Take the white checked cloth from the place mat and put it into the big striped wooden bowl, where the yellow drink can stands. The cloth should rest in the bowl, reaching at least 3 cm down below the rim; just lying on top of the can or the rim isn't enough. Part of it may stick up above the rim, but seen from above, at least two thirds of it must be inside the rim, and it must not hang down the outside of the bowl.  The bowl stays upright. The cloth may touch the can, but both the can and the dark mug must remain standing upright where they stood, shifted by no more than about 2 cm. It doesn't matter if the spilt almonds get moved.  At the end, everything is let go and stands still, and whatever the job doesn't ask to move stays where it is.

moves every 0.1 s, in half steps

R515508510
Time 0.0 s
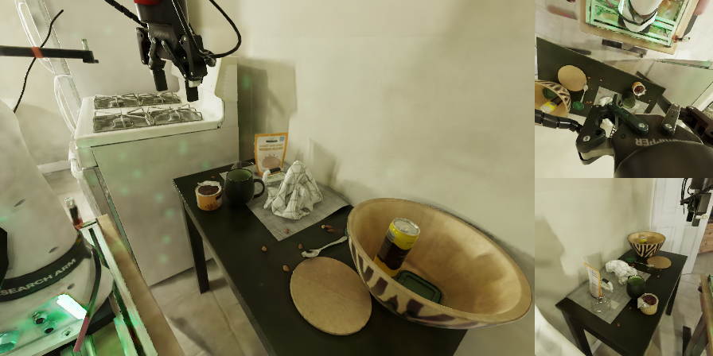C531 R458526359498600508418494557088e373466271

R532514523
R558526539498498499500
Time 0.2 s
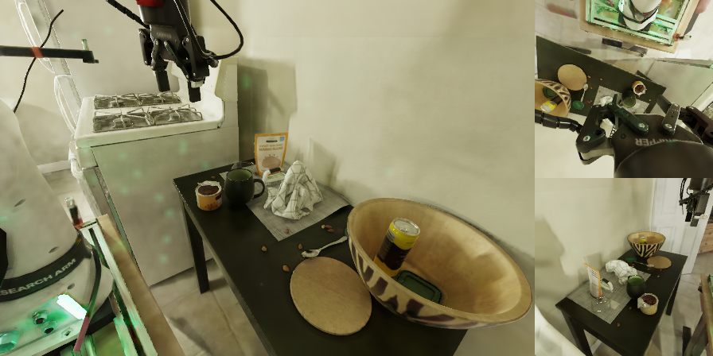C531 R459526360498600508418494557088e373465272

R579536553
R602544565496496500500
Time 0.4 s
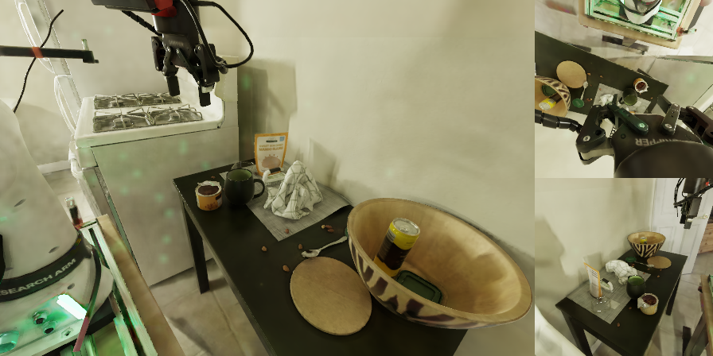C531 R464530364499600509418494557088e377461276

R618546574493494502500
R630546580491492501500
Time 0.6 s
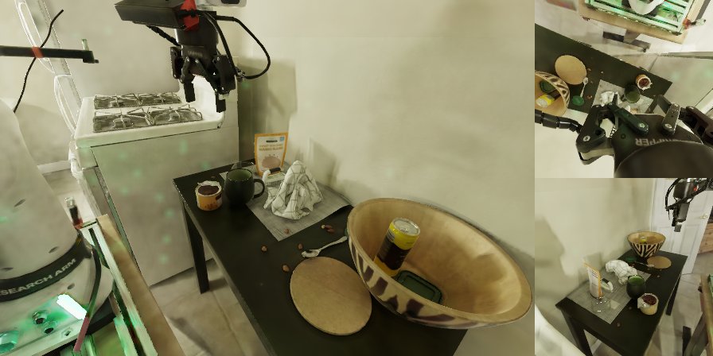C531 R471533369500600509418495556088e383456282

R637548585489490502500
R640550588489490502500
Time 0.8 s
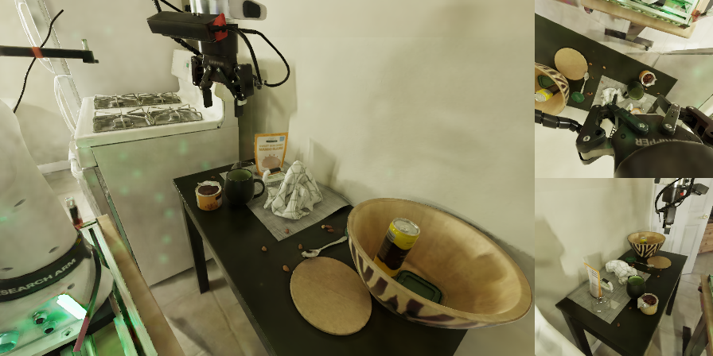C531 R479537375500600507417496555088e392451290

R640554588489490500500
R639558590491490501500
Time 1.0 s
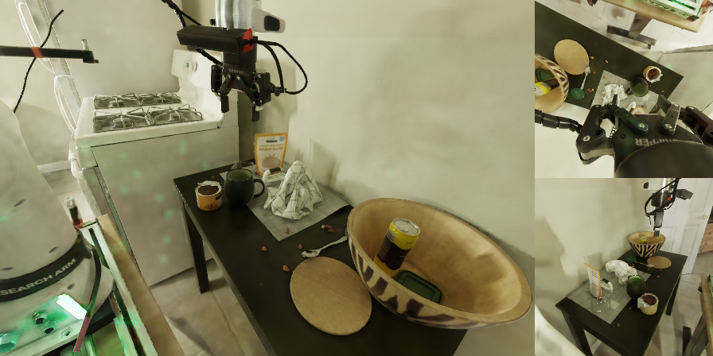C531 R488541381499600506416496554088e401447299

R637560589492490499500
R634564588492490499500
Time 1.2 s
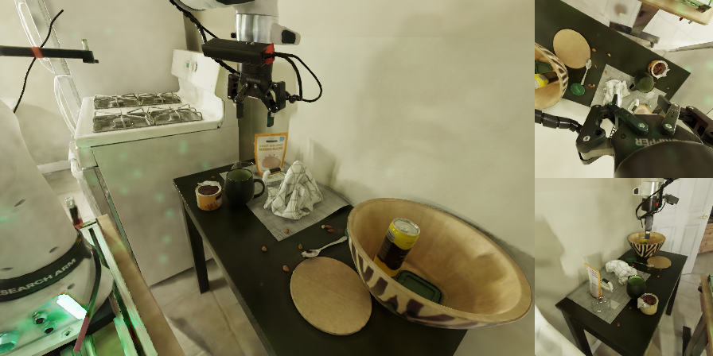C531 R495545385499600505415497553088e408446306

R632568587492490499500
R621568581492490499500
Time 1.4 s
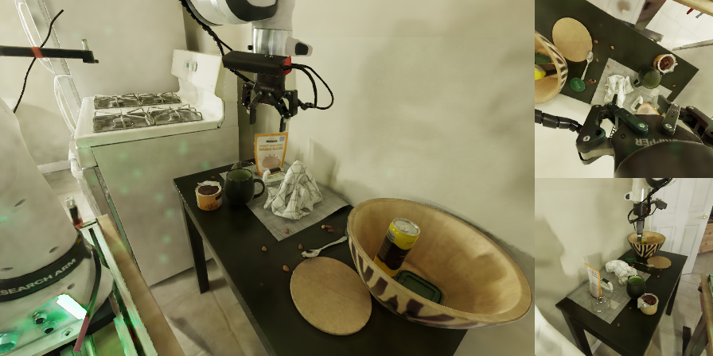C531 R505551392499600503414498551088e418447316

R614568579494492500500
R602564570494494498500
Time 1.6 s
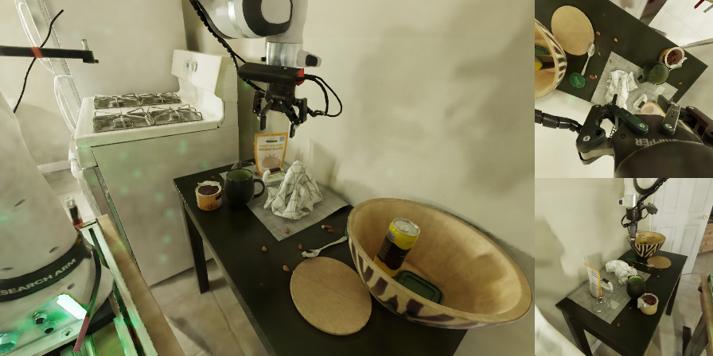C531 R512556397499600501414499550088e425449323

R592560564496494499500
R578552555
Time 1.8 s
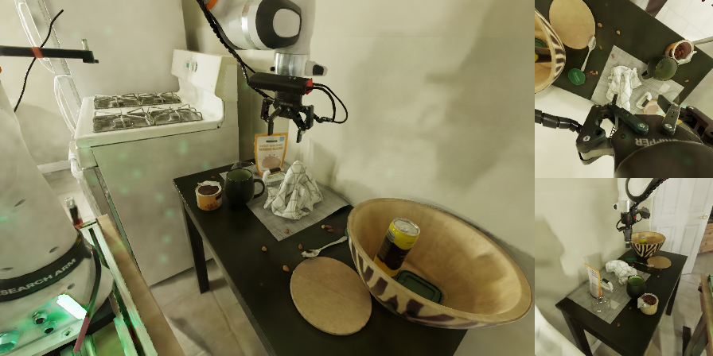C531 R517561400500600500413500550088e431451329

R568546547
R556536538
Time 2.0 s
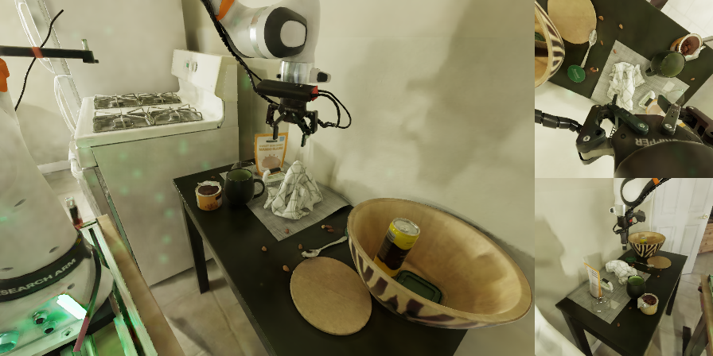C531 R520564403500600500413500549088e434453332

R548528533
R533516525
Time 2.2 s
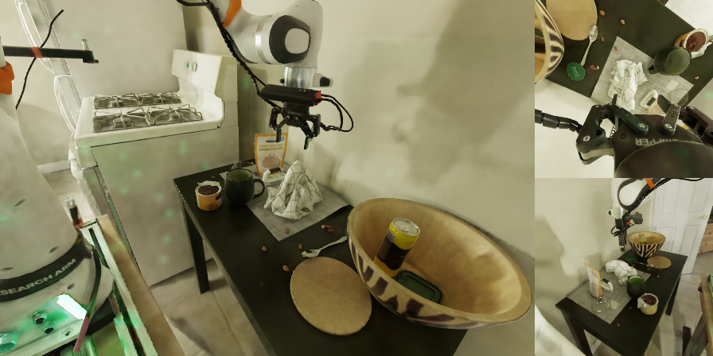C531 R523568405500600499413501549088e437455335

R525506518
R519498513
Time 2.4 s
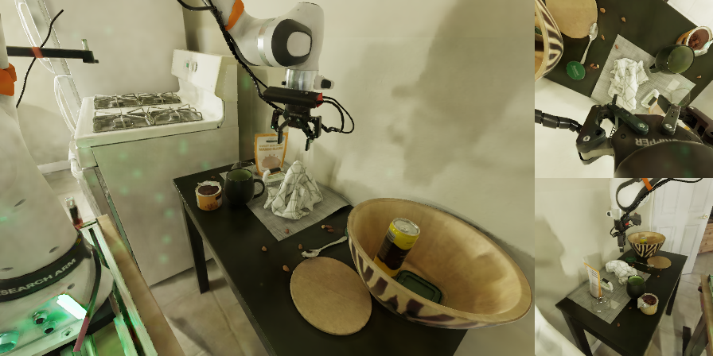C531 R524569405500600499413501549088e438456336

R513494511
R512494509
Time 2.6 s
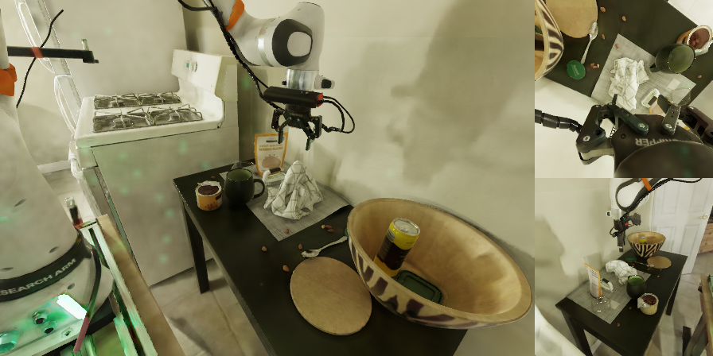C531 R525569406500600499413501549088e439456336

R512494509
R510496508
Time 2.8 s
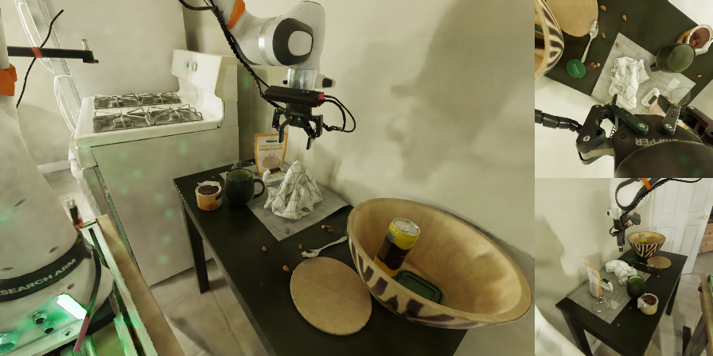C531 R525568406500600500413501549088e439456337

R507500505
hold
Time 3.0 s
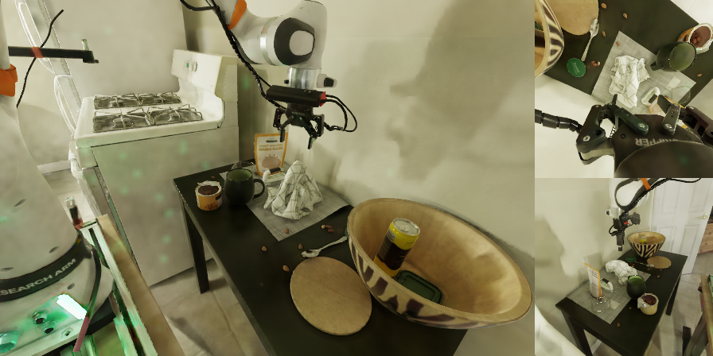C531 R526568407500600500412500548088e439457337

hold
hold
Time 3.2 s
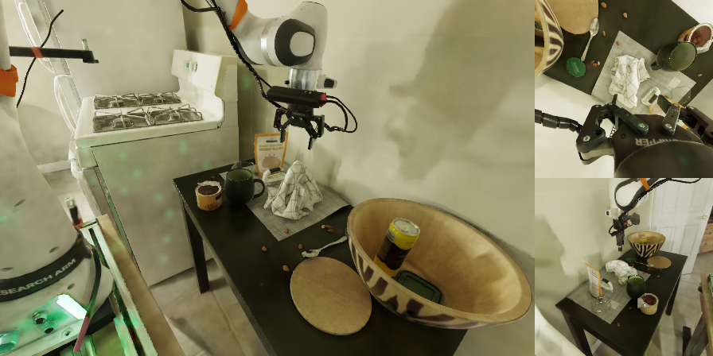C531 R526568407500600500412500548088e440457337

hold
R496498499
R496498499
R496498499
R496498499
R496498499
R496498499
R497498497
R499498497
R499498497
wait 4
R503522503
R508546507
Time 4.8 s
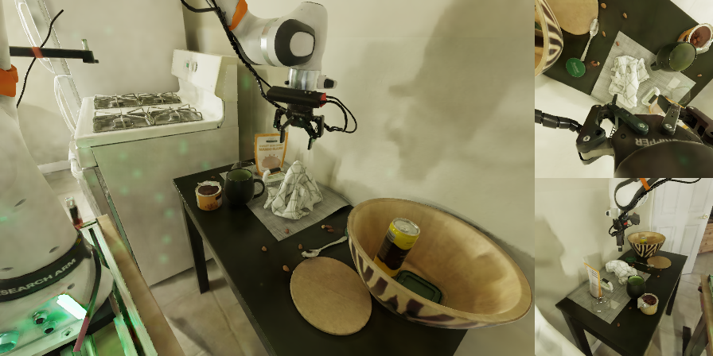C531 R526569407500600500412500548088e440457337

R513574511500502500500
R520600514
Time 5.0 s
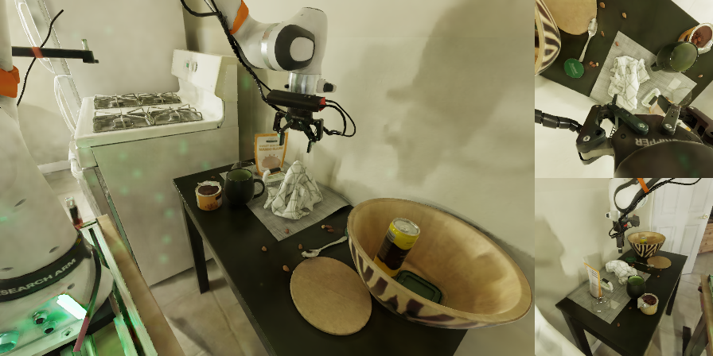C531 R526572407499600499413499549088e441458339

R520590514501504498500
R520594514
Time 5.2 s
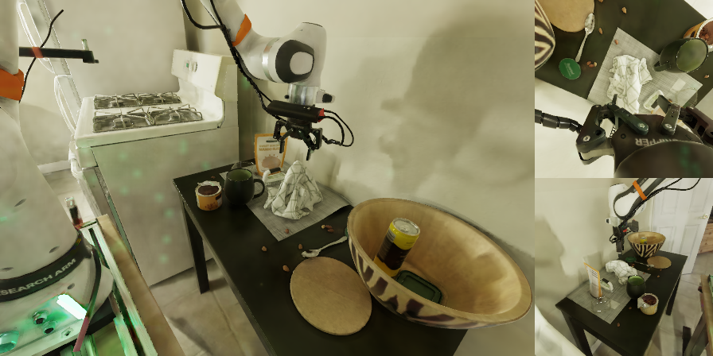C531 R526579407498600499413499549088e443460341

R520586514
R519570513
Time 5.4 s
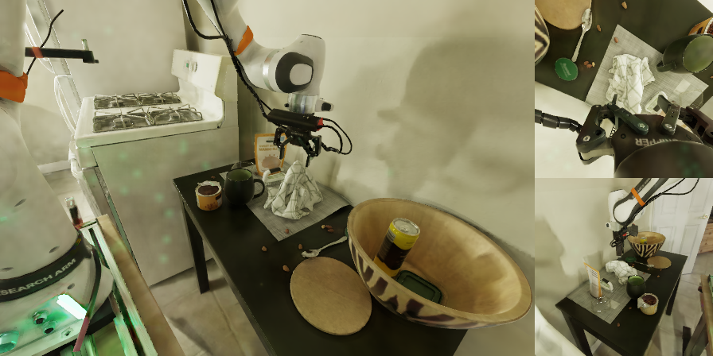C531 R527583407498600499413499549088e445462343

R517564513
R517558513
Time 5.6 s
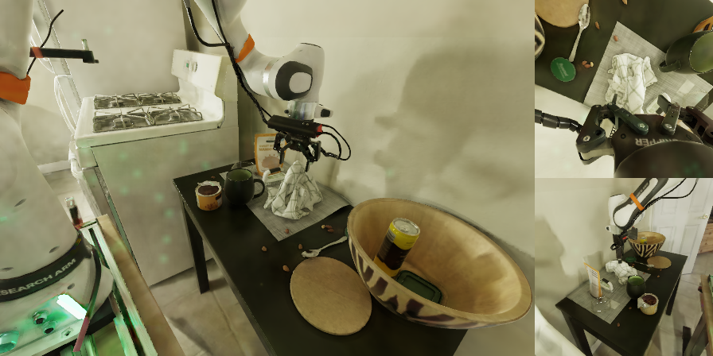C531 R527589407498600498413499549088e447464344

R515552512
R515546512
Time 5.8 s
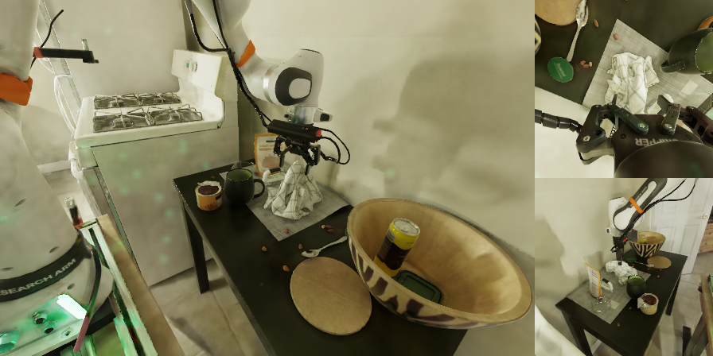C531 R527592408498600498413499549088e448465345

R513540511
R513536511
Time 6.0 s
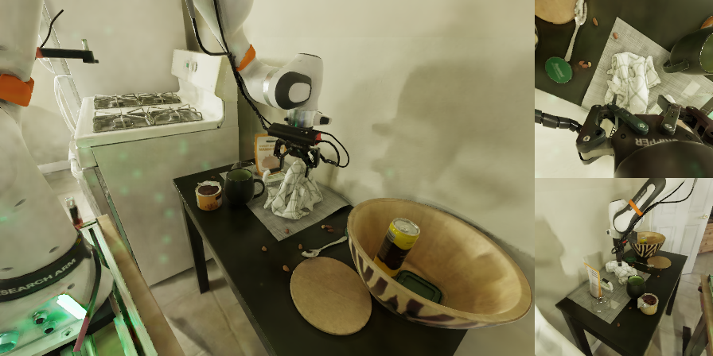C531 R528593408498600498413500550088e448466346

R511534510
R511534510
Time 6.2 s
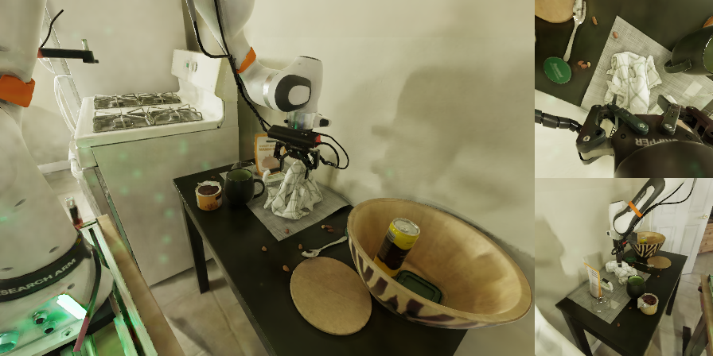C531 R528595408499600498413500550088e449466347

R511534510
R511530510
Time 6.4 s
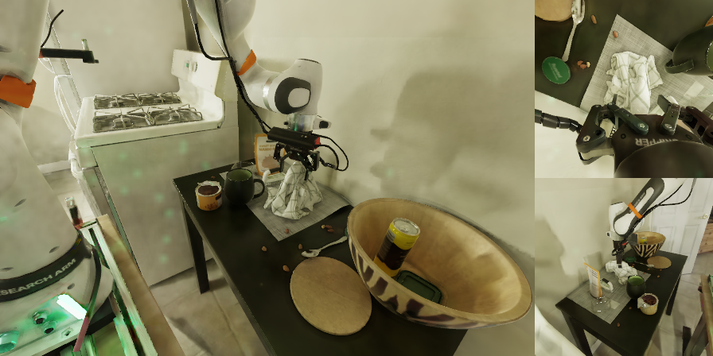C531 R528596408499600498413500550088e449467347

R511526510503502497460
R511520510503502497460
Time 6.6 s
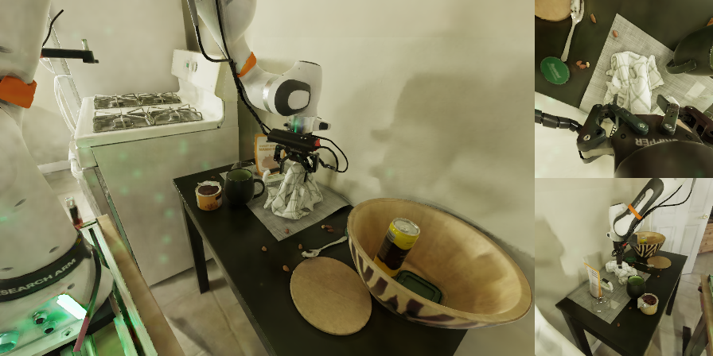C531 R528598408499600498413500550081e450467347

R510516512505502498460
R511514510503502497460
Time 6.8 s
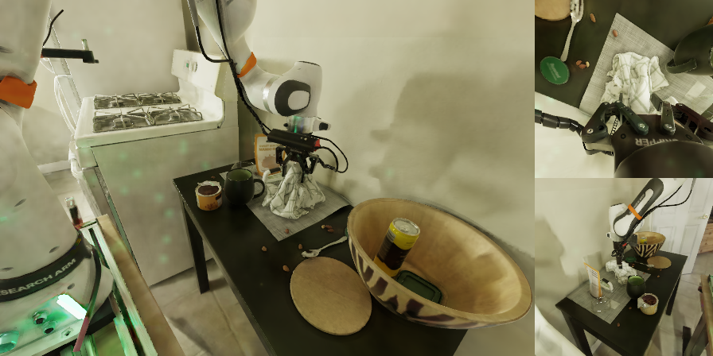C531 R528598408499600498413500550066e450468348

R509514510503500497460
R509516503503500499460
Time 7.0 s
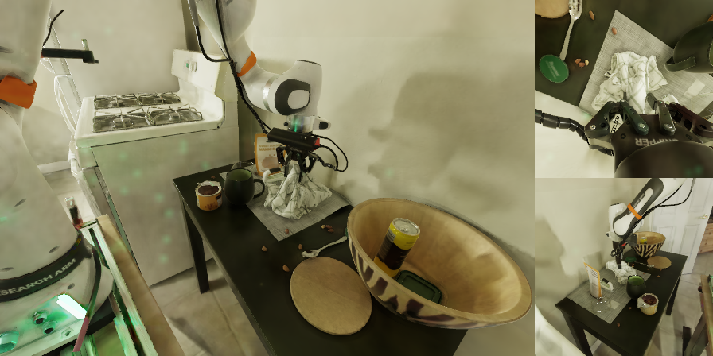C531 R528597409499600499413499550051e450468348

R508518501501500498460
R506518500501500498460
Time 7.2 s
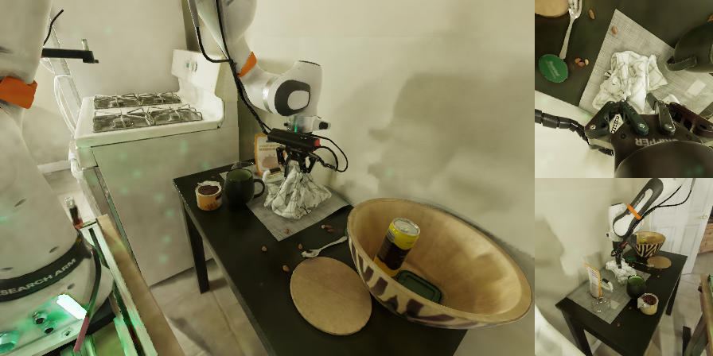C531 R528597409499600500413500550051e450468348

R507516498501500498460
R507514498
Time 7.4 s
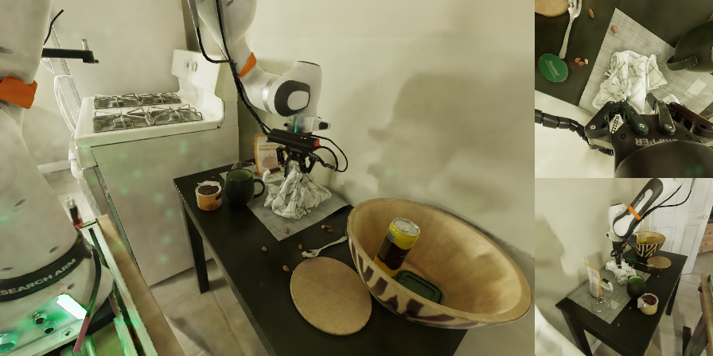C531 R528598409499600500413500550050e450468348

R505514498
R506514496
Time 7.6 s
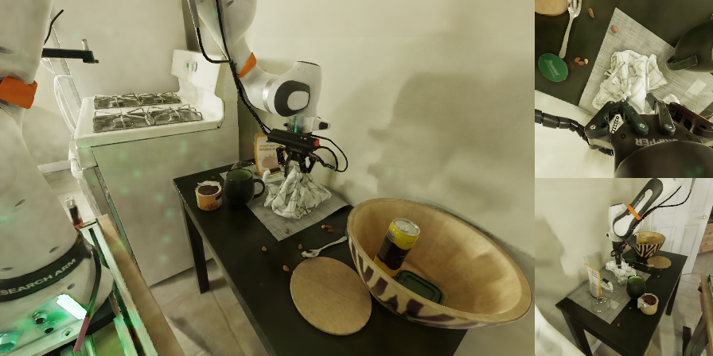C531 R528598409500600500413500550050e450468348

R506514496
R506514496
R506514496
R506514496
R506514496
R506514496
R506514496
R506512496
R507512494
R509492493
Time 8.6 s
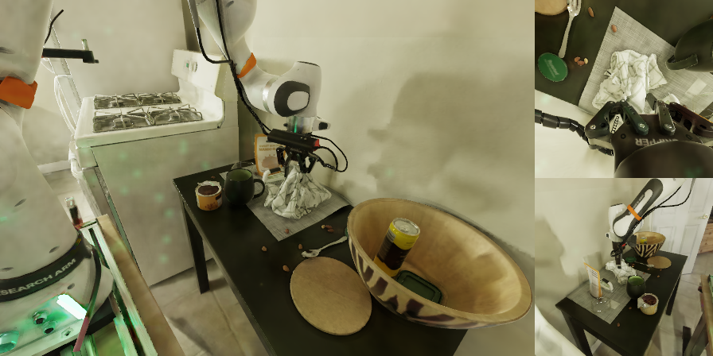C531 R528598410500600500413500550050e450468348

R512470490
R520434486
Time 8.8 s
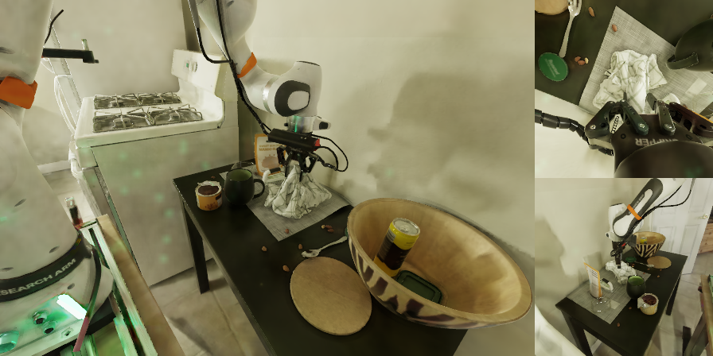C531 R529597410500600500413500550050e450468348

R524400481
R524360477
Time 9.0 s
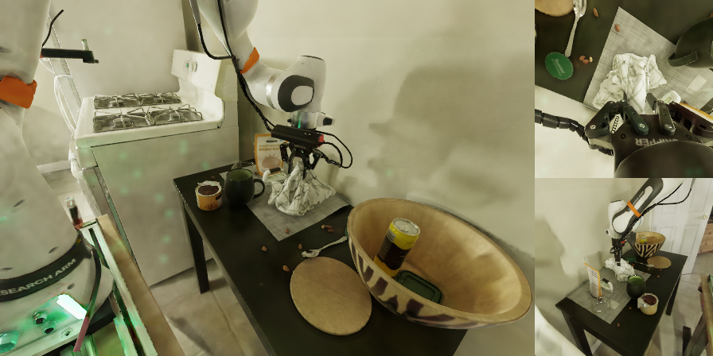C531 R532592409500600501414500551050e449467346

R521334473
R520322469
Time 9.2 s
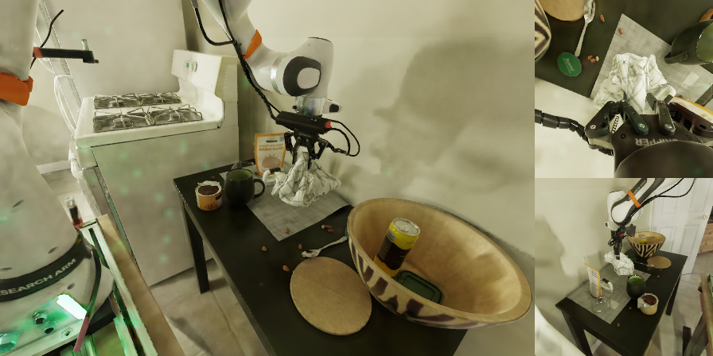C531 R534581409500600502414499552050e447464343

R520320465
R527330450496498500490
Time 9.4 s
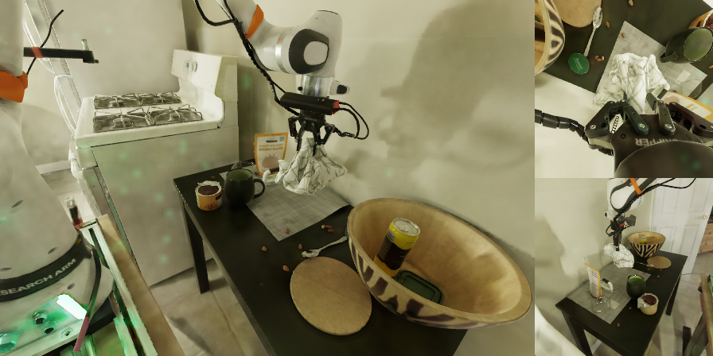C531 R536569408500600502414499552050e445461340

R534342436
R547364413496500500490
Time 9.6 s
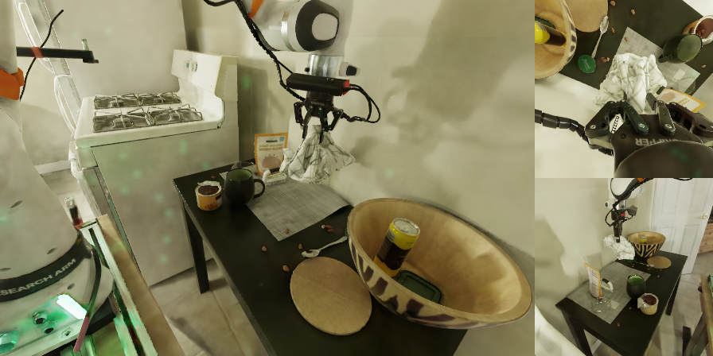C531 R539557404500600503415499552050e443459337

R559382394
R566412375493502502490
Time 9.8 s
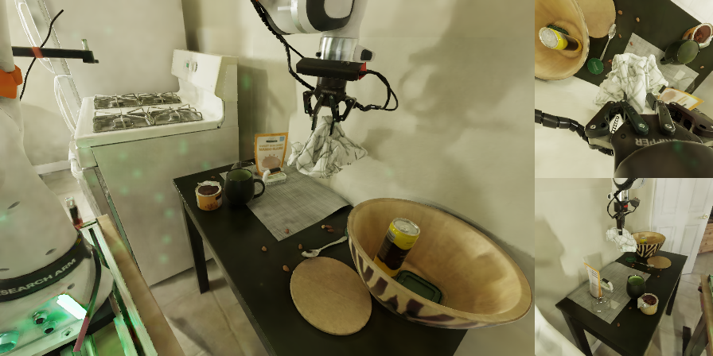C531 R544549397501600503415499553050e443458334

R570436364493502502490
R571460360
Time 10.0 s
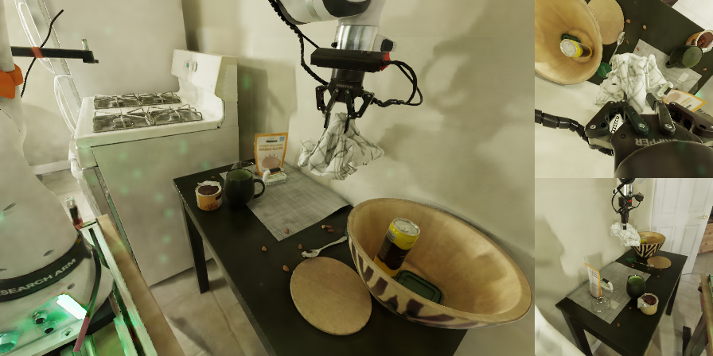C531 R550545387501600502416500554050e444457332

R569476359495500502490
R569486361497500503490
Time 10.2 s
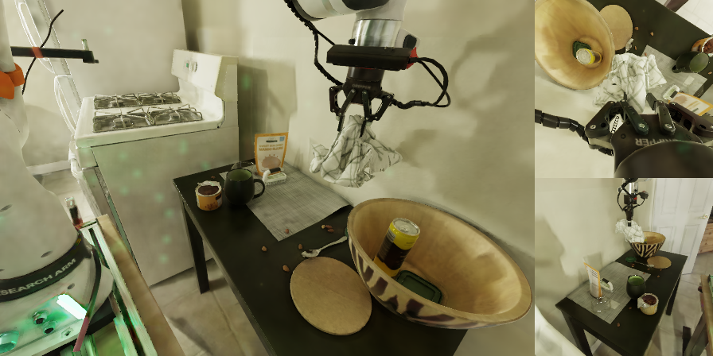C531 R556544376501600501416500555050e446457330

R570492364497502503490
R573494367
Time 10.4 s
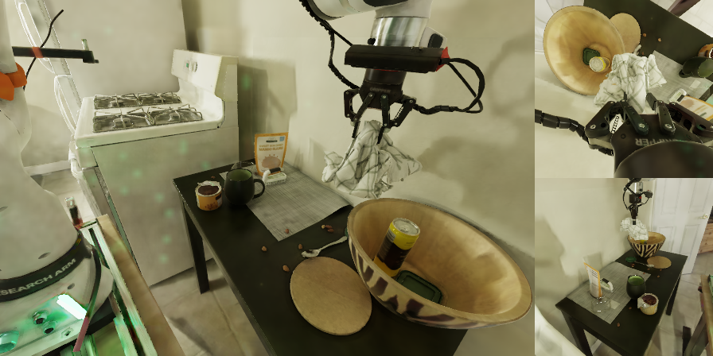C531 R562544365501600500417501556049e448458328

R574494370499502504490
R575494372
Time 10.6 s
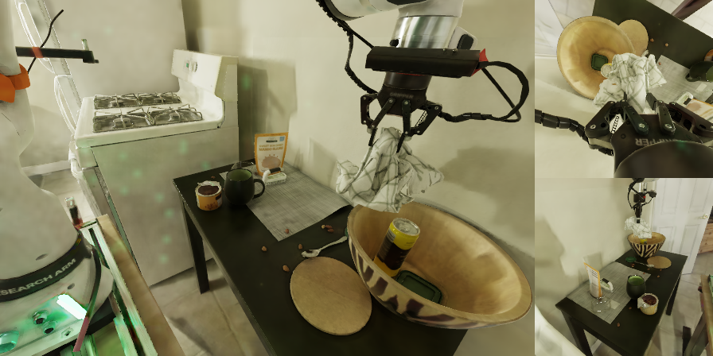C531 R567545355501600500418501557049e451459326

R575494372501502503490
R572494380
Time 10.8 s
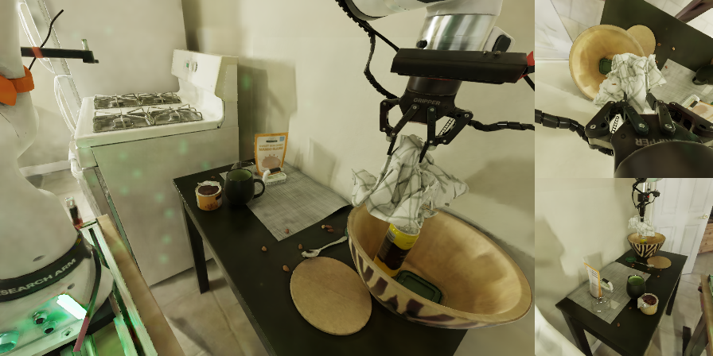C531 R573545345501600500418501558049e454461325

R570492385
R563496400
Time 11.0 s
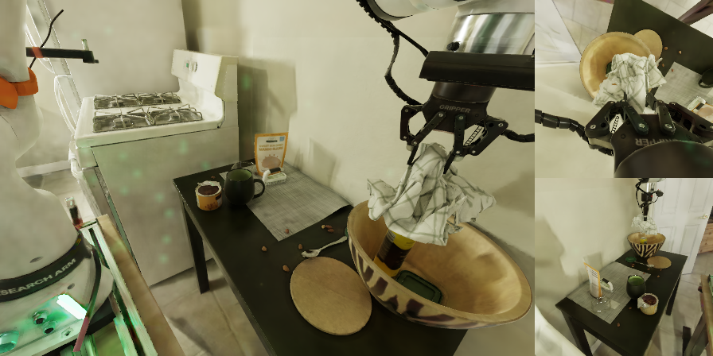C531 R578545335502600500419501558049e458463323

R558502413500500504490
R549510431
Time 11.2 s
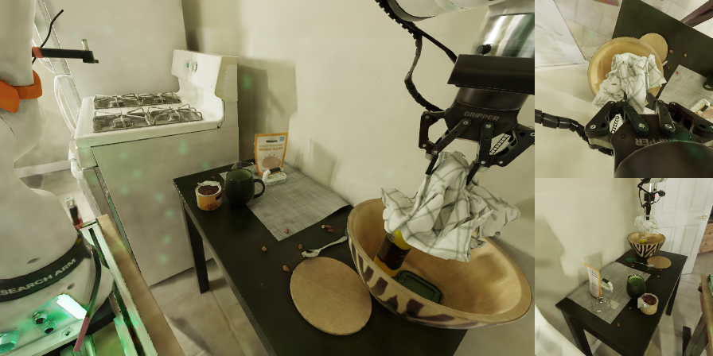C531 R581546330501600500419501558049e460465322

R542518443
R534520459
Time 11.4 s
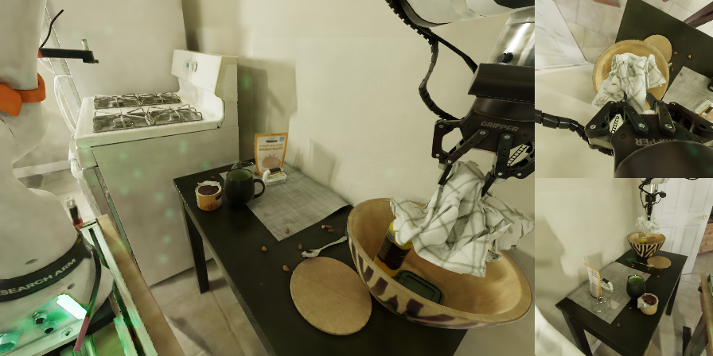C531 R585549324501600500419501559049e464468321

R526520471
R514508484
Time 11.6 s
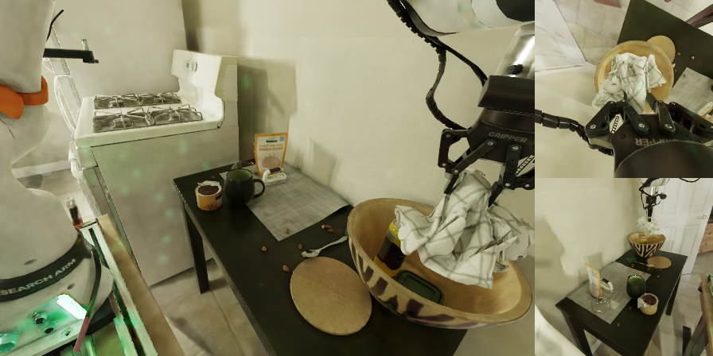C531 R587551322500600500419500559049e466470321

R509496493
R505488498
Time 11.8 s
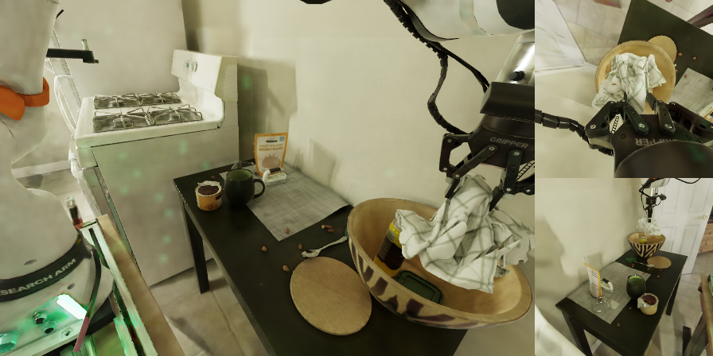C531 R587553321500600500419500559049e467471321

R503484499
R501484498
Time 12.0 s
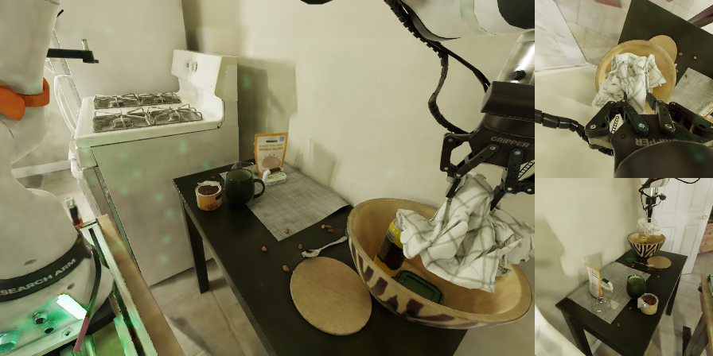C531 R587552321500600500419500559049e467471321

R499484497
R500488496
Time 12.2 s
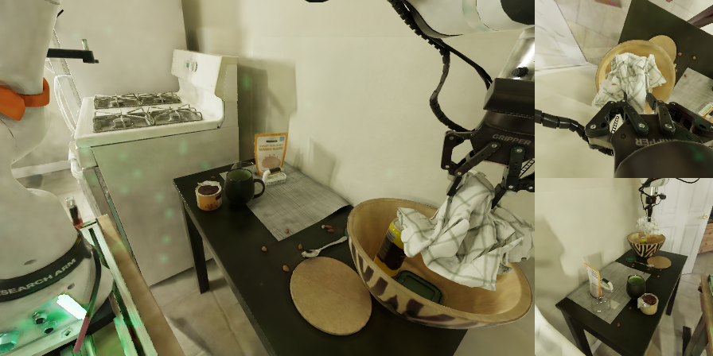C531 R587551322500600500419500558049e467471320

R500492496
R499496497
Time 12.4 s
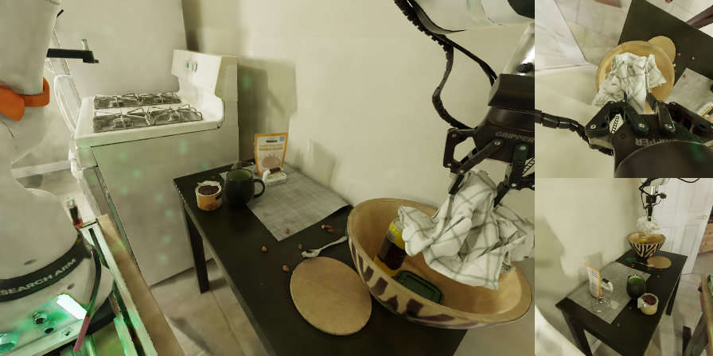C531 R587550321500600500419500558049e468471320

hold
hold
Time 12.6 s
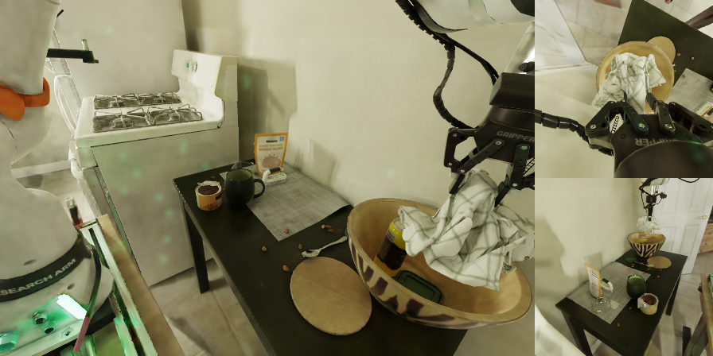C531 R587550321500600500419499558049e468471320

hold
hold
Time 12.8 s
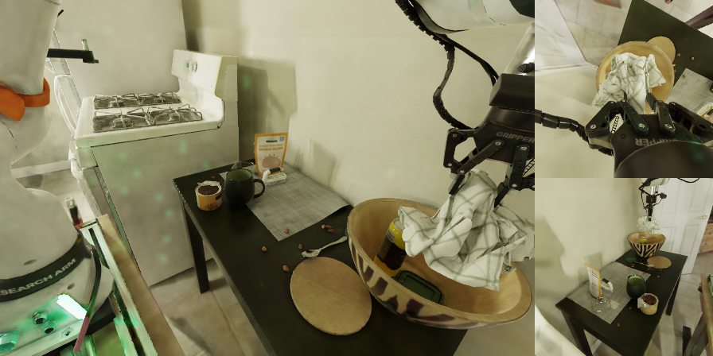C531 R587550321499600500419499558049e468472320

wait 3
R500518500
R500534500
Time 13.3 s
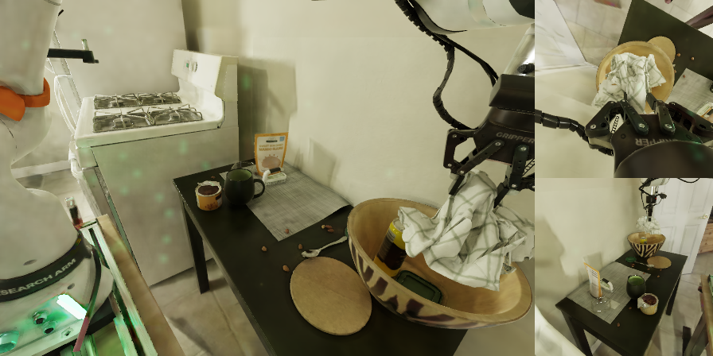C531 R587551321499600500419499558049e468472320

R500560500
R500580500
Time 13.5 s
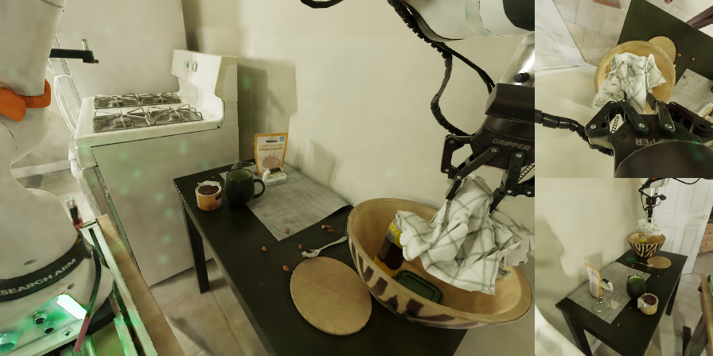C531 R587555321498600500419499558049e469473320

R500586500
R497586501
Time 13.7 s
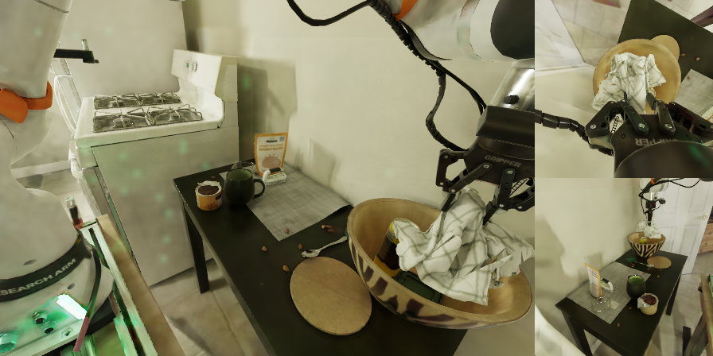C531 R588561320498600500419499558049e470474321

R497572503
R496560505
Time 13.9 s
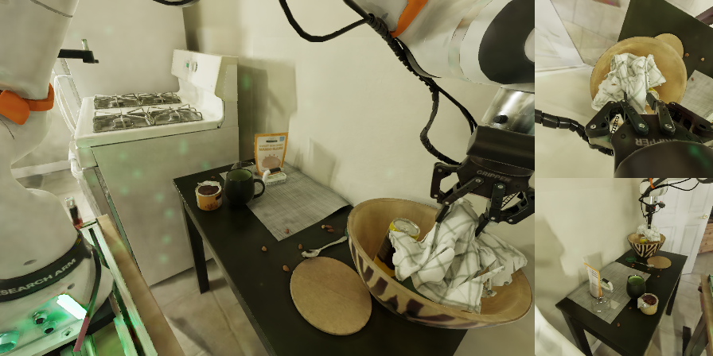C531 R588567320498600500419498558049e471476321

R495544507
R497536507
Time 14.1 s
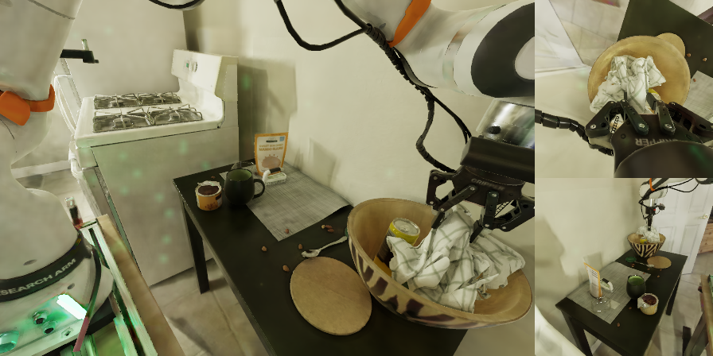C531 R587570320497600500419498558049e472476321

R499522508
R498516506
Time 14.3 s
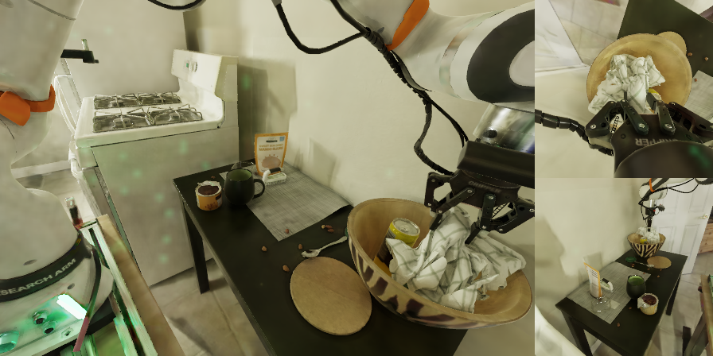C531 R588571321498600500419498558049e472476321

R499512504
R497510501
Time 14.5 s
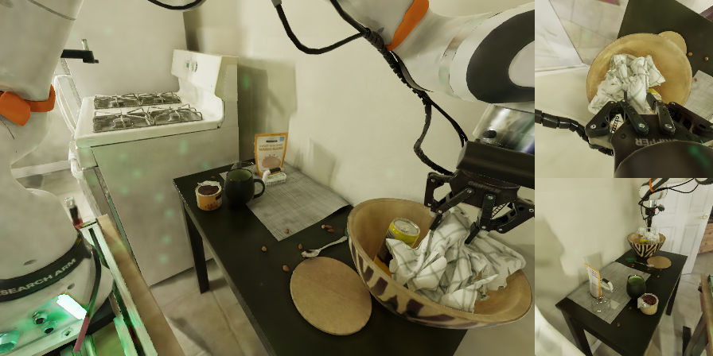C531 R588571321498600500419498558048e472476321

R497510501
R497510501
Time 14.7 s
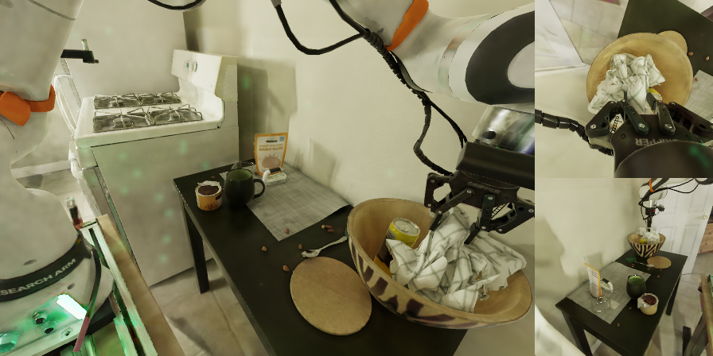C531 R588571321498600500419499558048e472476321

R497508501
R496504500
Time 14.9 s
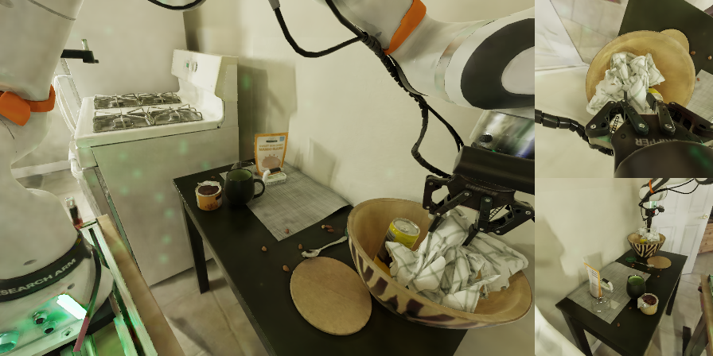C531 R588572321499600500419499558048e472476322

R494498500
R494494498
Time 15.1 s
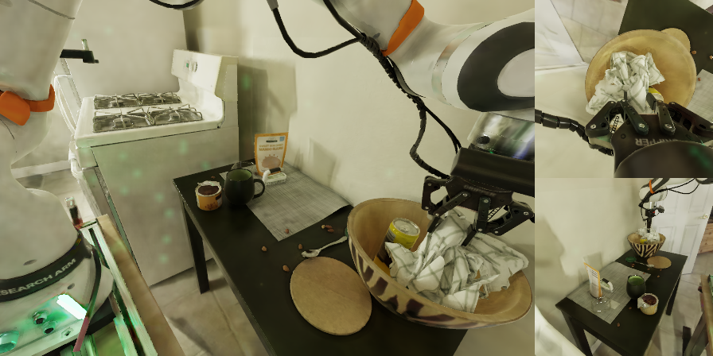C531 R588573321500600500419500558048e472476322

R495494496
R495496496
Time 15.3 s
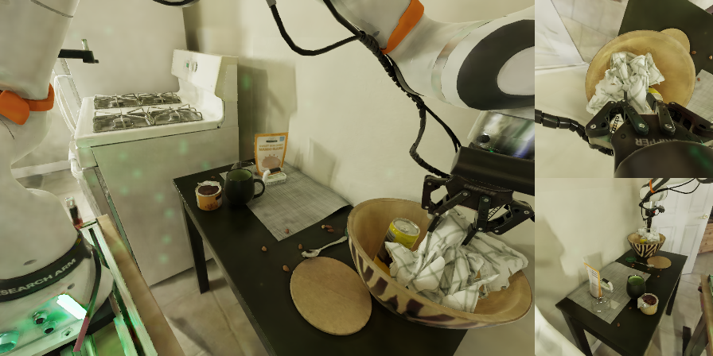C531 R588572321500600500419500558048e471475321

R497498497
hold
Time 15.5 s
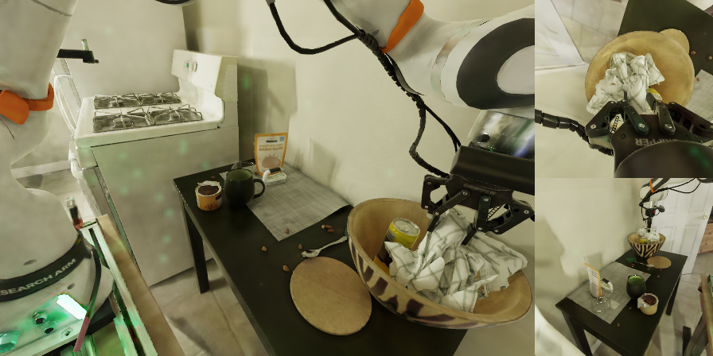C531 R587572321500600501419500558048e471475321

hold
hold
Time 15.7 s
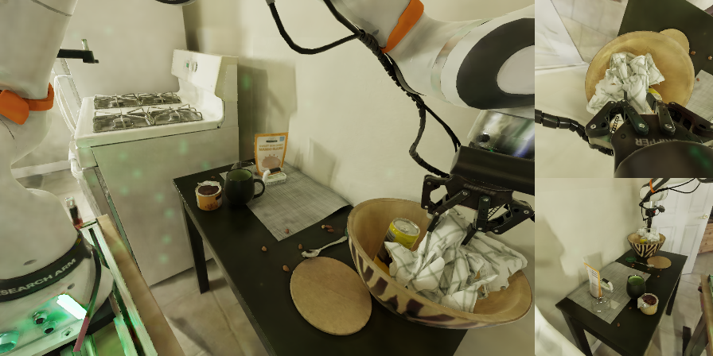C531 R587572321500600501419500558048e471475321

R501498498500500500540
R501496498500500500540
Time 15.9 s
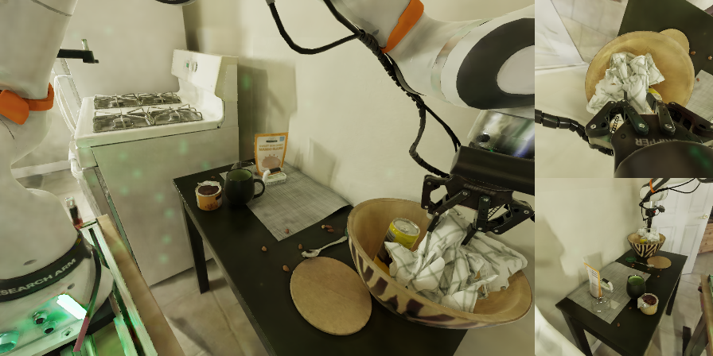C531 R587572321500600501419500558052e471475321

R501494498500500500540
R500492500500500500532
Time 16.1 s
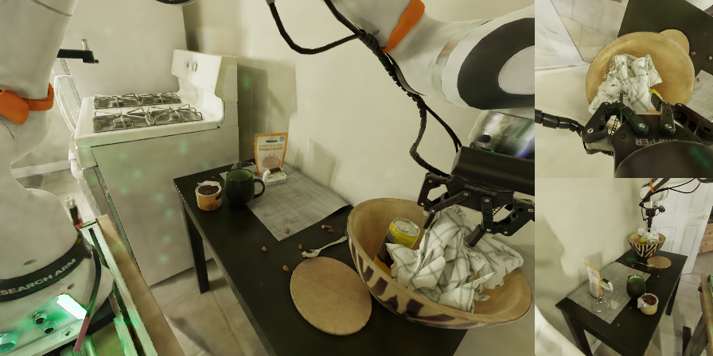C531 R587572321500600501419500558065e471475321

R499486502500500500523
R499478504500500500514
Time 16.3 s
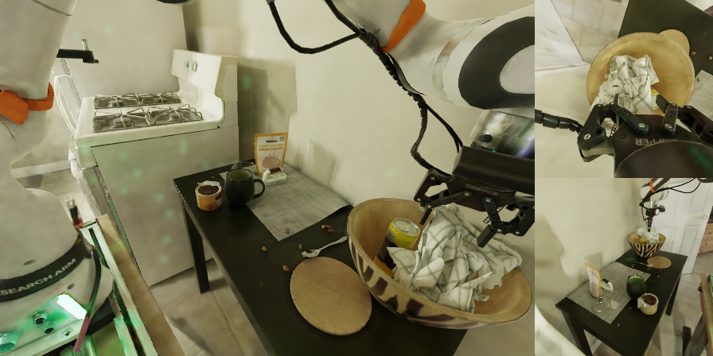C531 R587572320500600501419500558083e471475321

R499454504499500502505
R499430504
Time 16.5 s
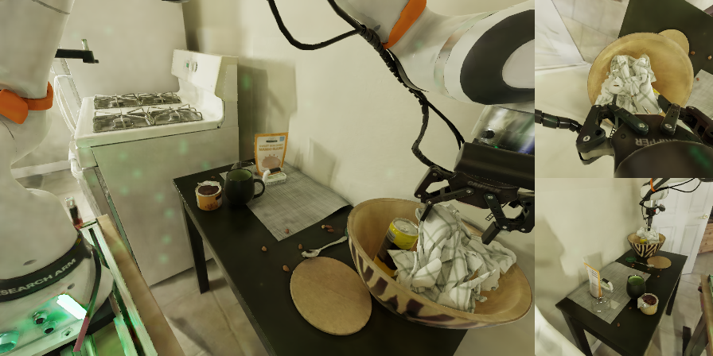C531 R588569321501600501419500558088e470474321

R497398503
R499374502
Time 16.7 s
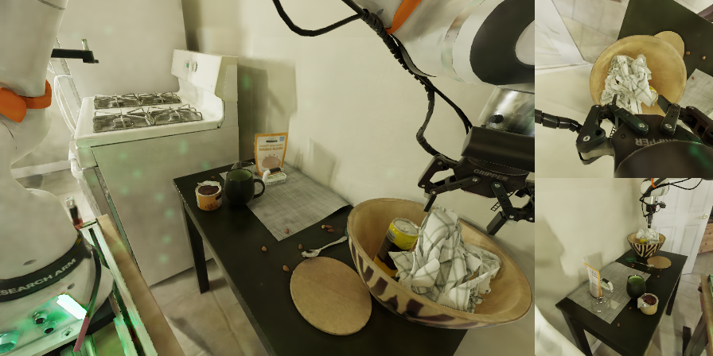C531 R587565321500600502419499558088e469473321

R500366500
R502368501
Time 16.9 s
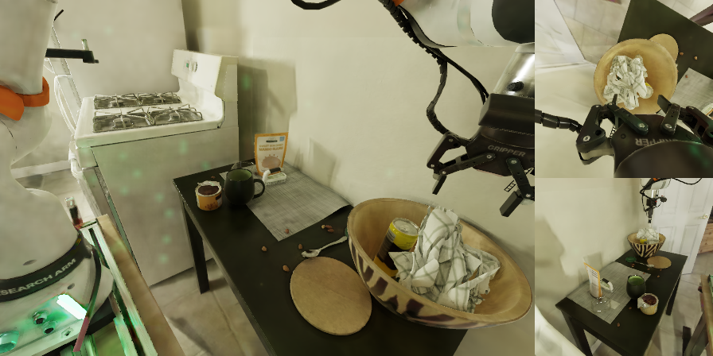C531 R587553321501600502418499557088e467471320

R503410499
R504452500
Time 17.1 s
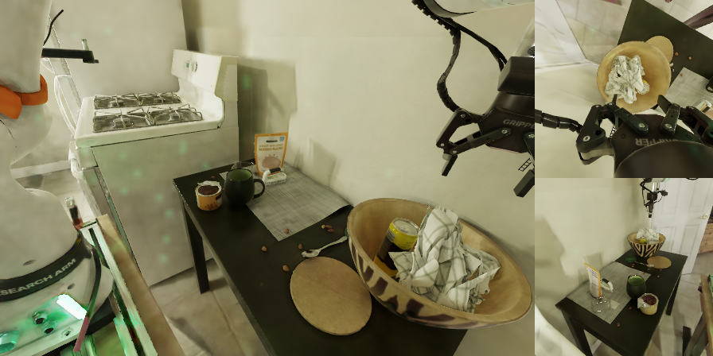C531 R587545321501600503418499557088e466470319

R504486500495502502500
R504502500494502504500
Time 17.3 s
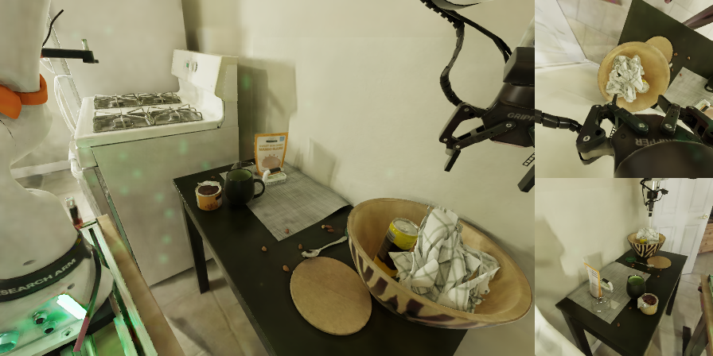C531 R587544321501600502418499557088e466469319

R504502500494502504500
R506502502495502502500
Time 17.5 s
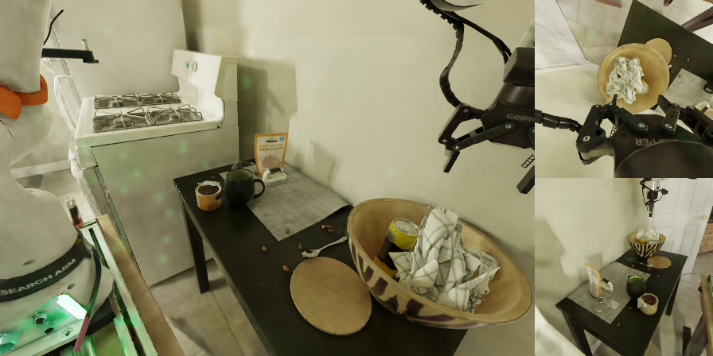C531 R586544321500600501418499557088e466470319

R509500503
R507500505
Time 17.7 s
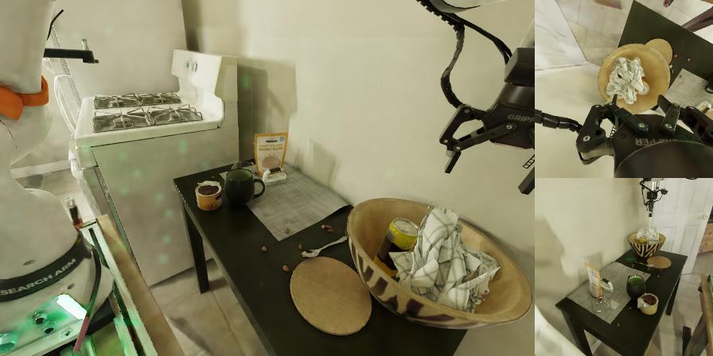C531 R587544320500600500418499557088e467471319

R504498506
R500498504
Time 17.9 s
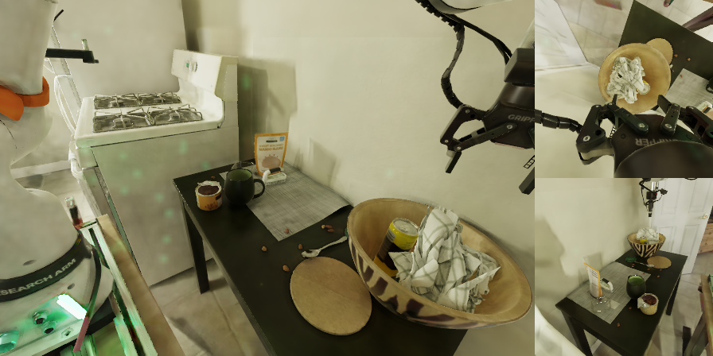C531 R588544321500600500418500558088e467471320

hold
hold
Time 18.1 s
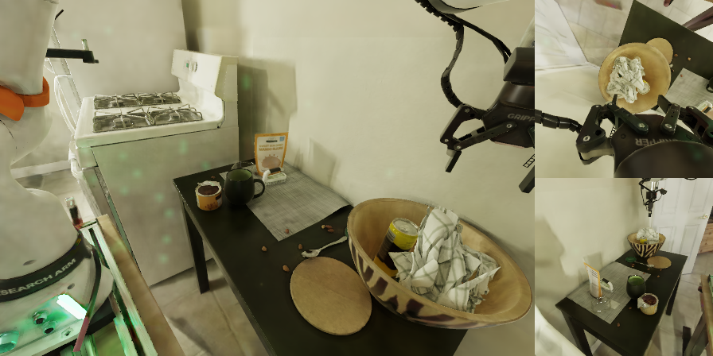C531 R588544321500600500418500558088e468471320

hold
hold
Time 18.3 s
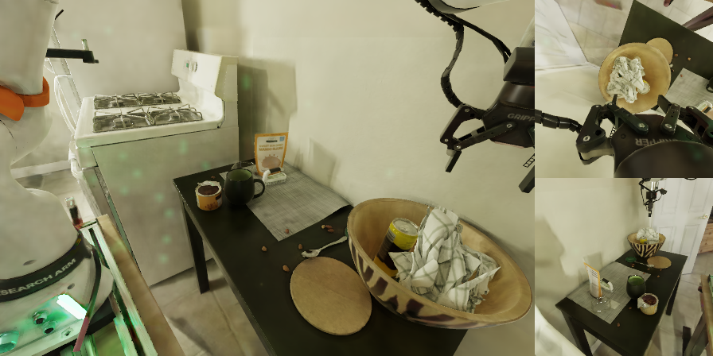C531 R588544321500600500418500558088e468471320

hold
hold
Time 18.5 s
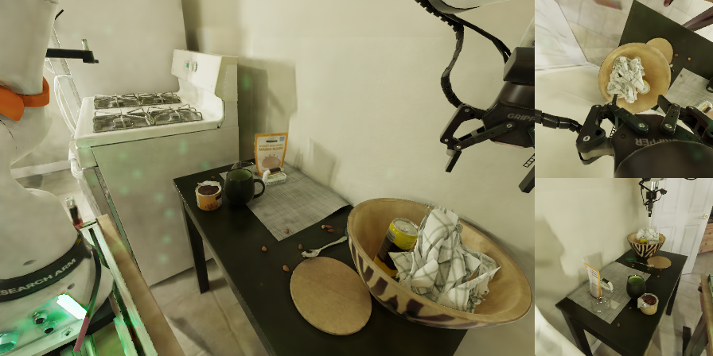C531 R588544321500600500418500558088e468471320

hold
hold
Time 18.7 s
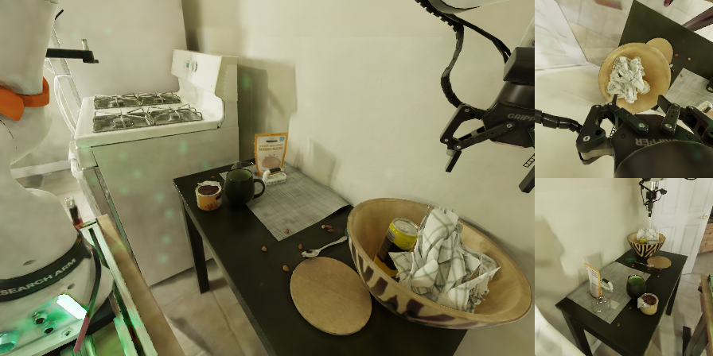C531 R588544321500600500418500558088e468471320

hold
hold
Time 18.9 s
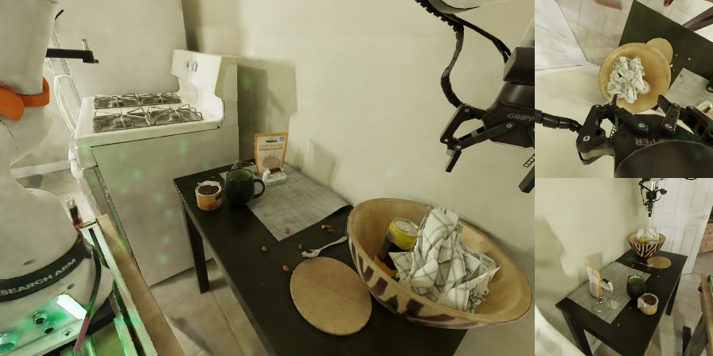C531 R588544321500600500418500558088e468471320

hold
hold
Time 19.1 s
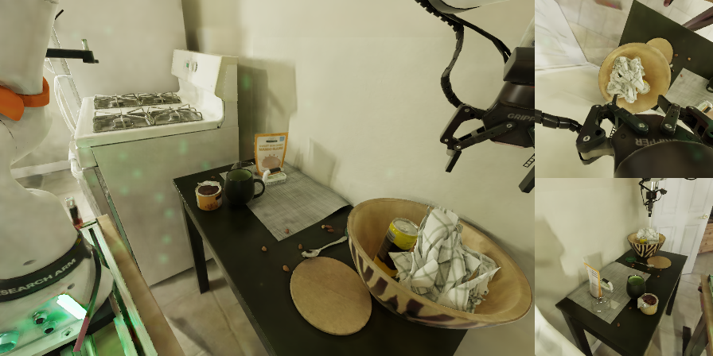C531 R588544321500600500418500558088e468471320

done
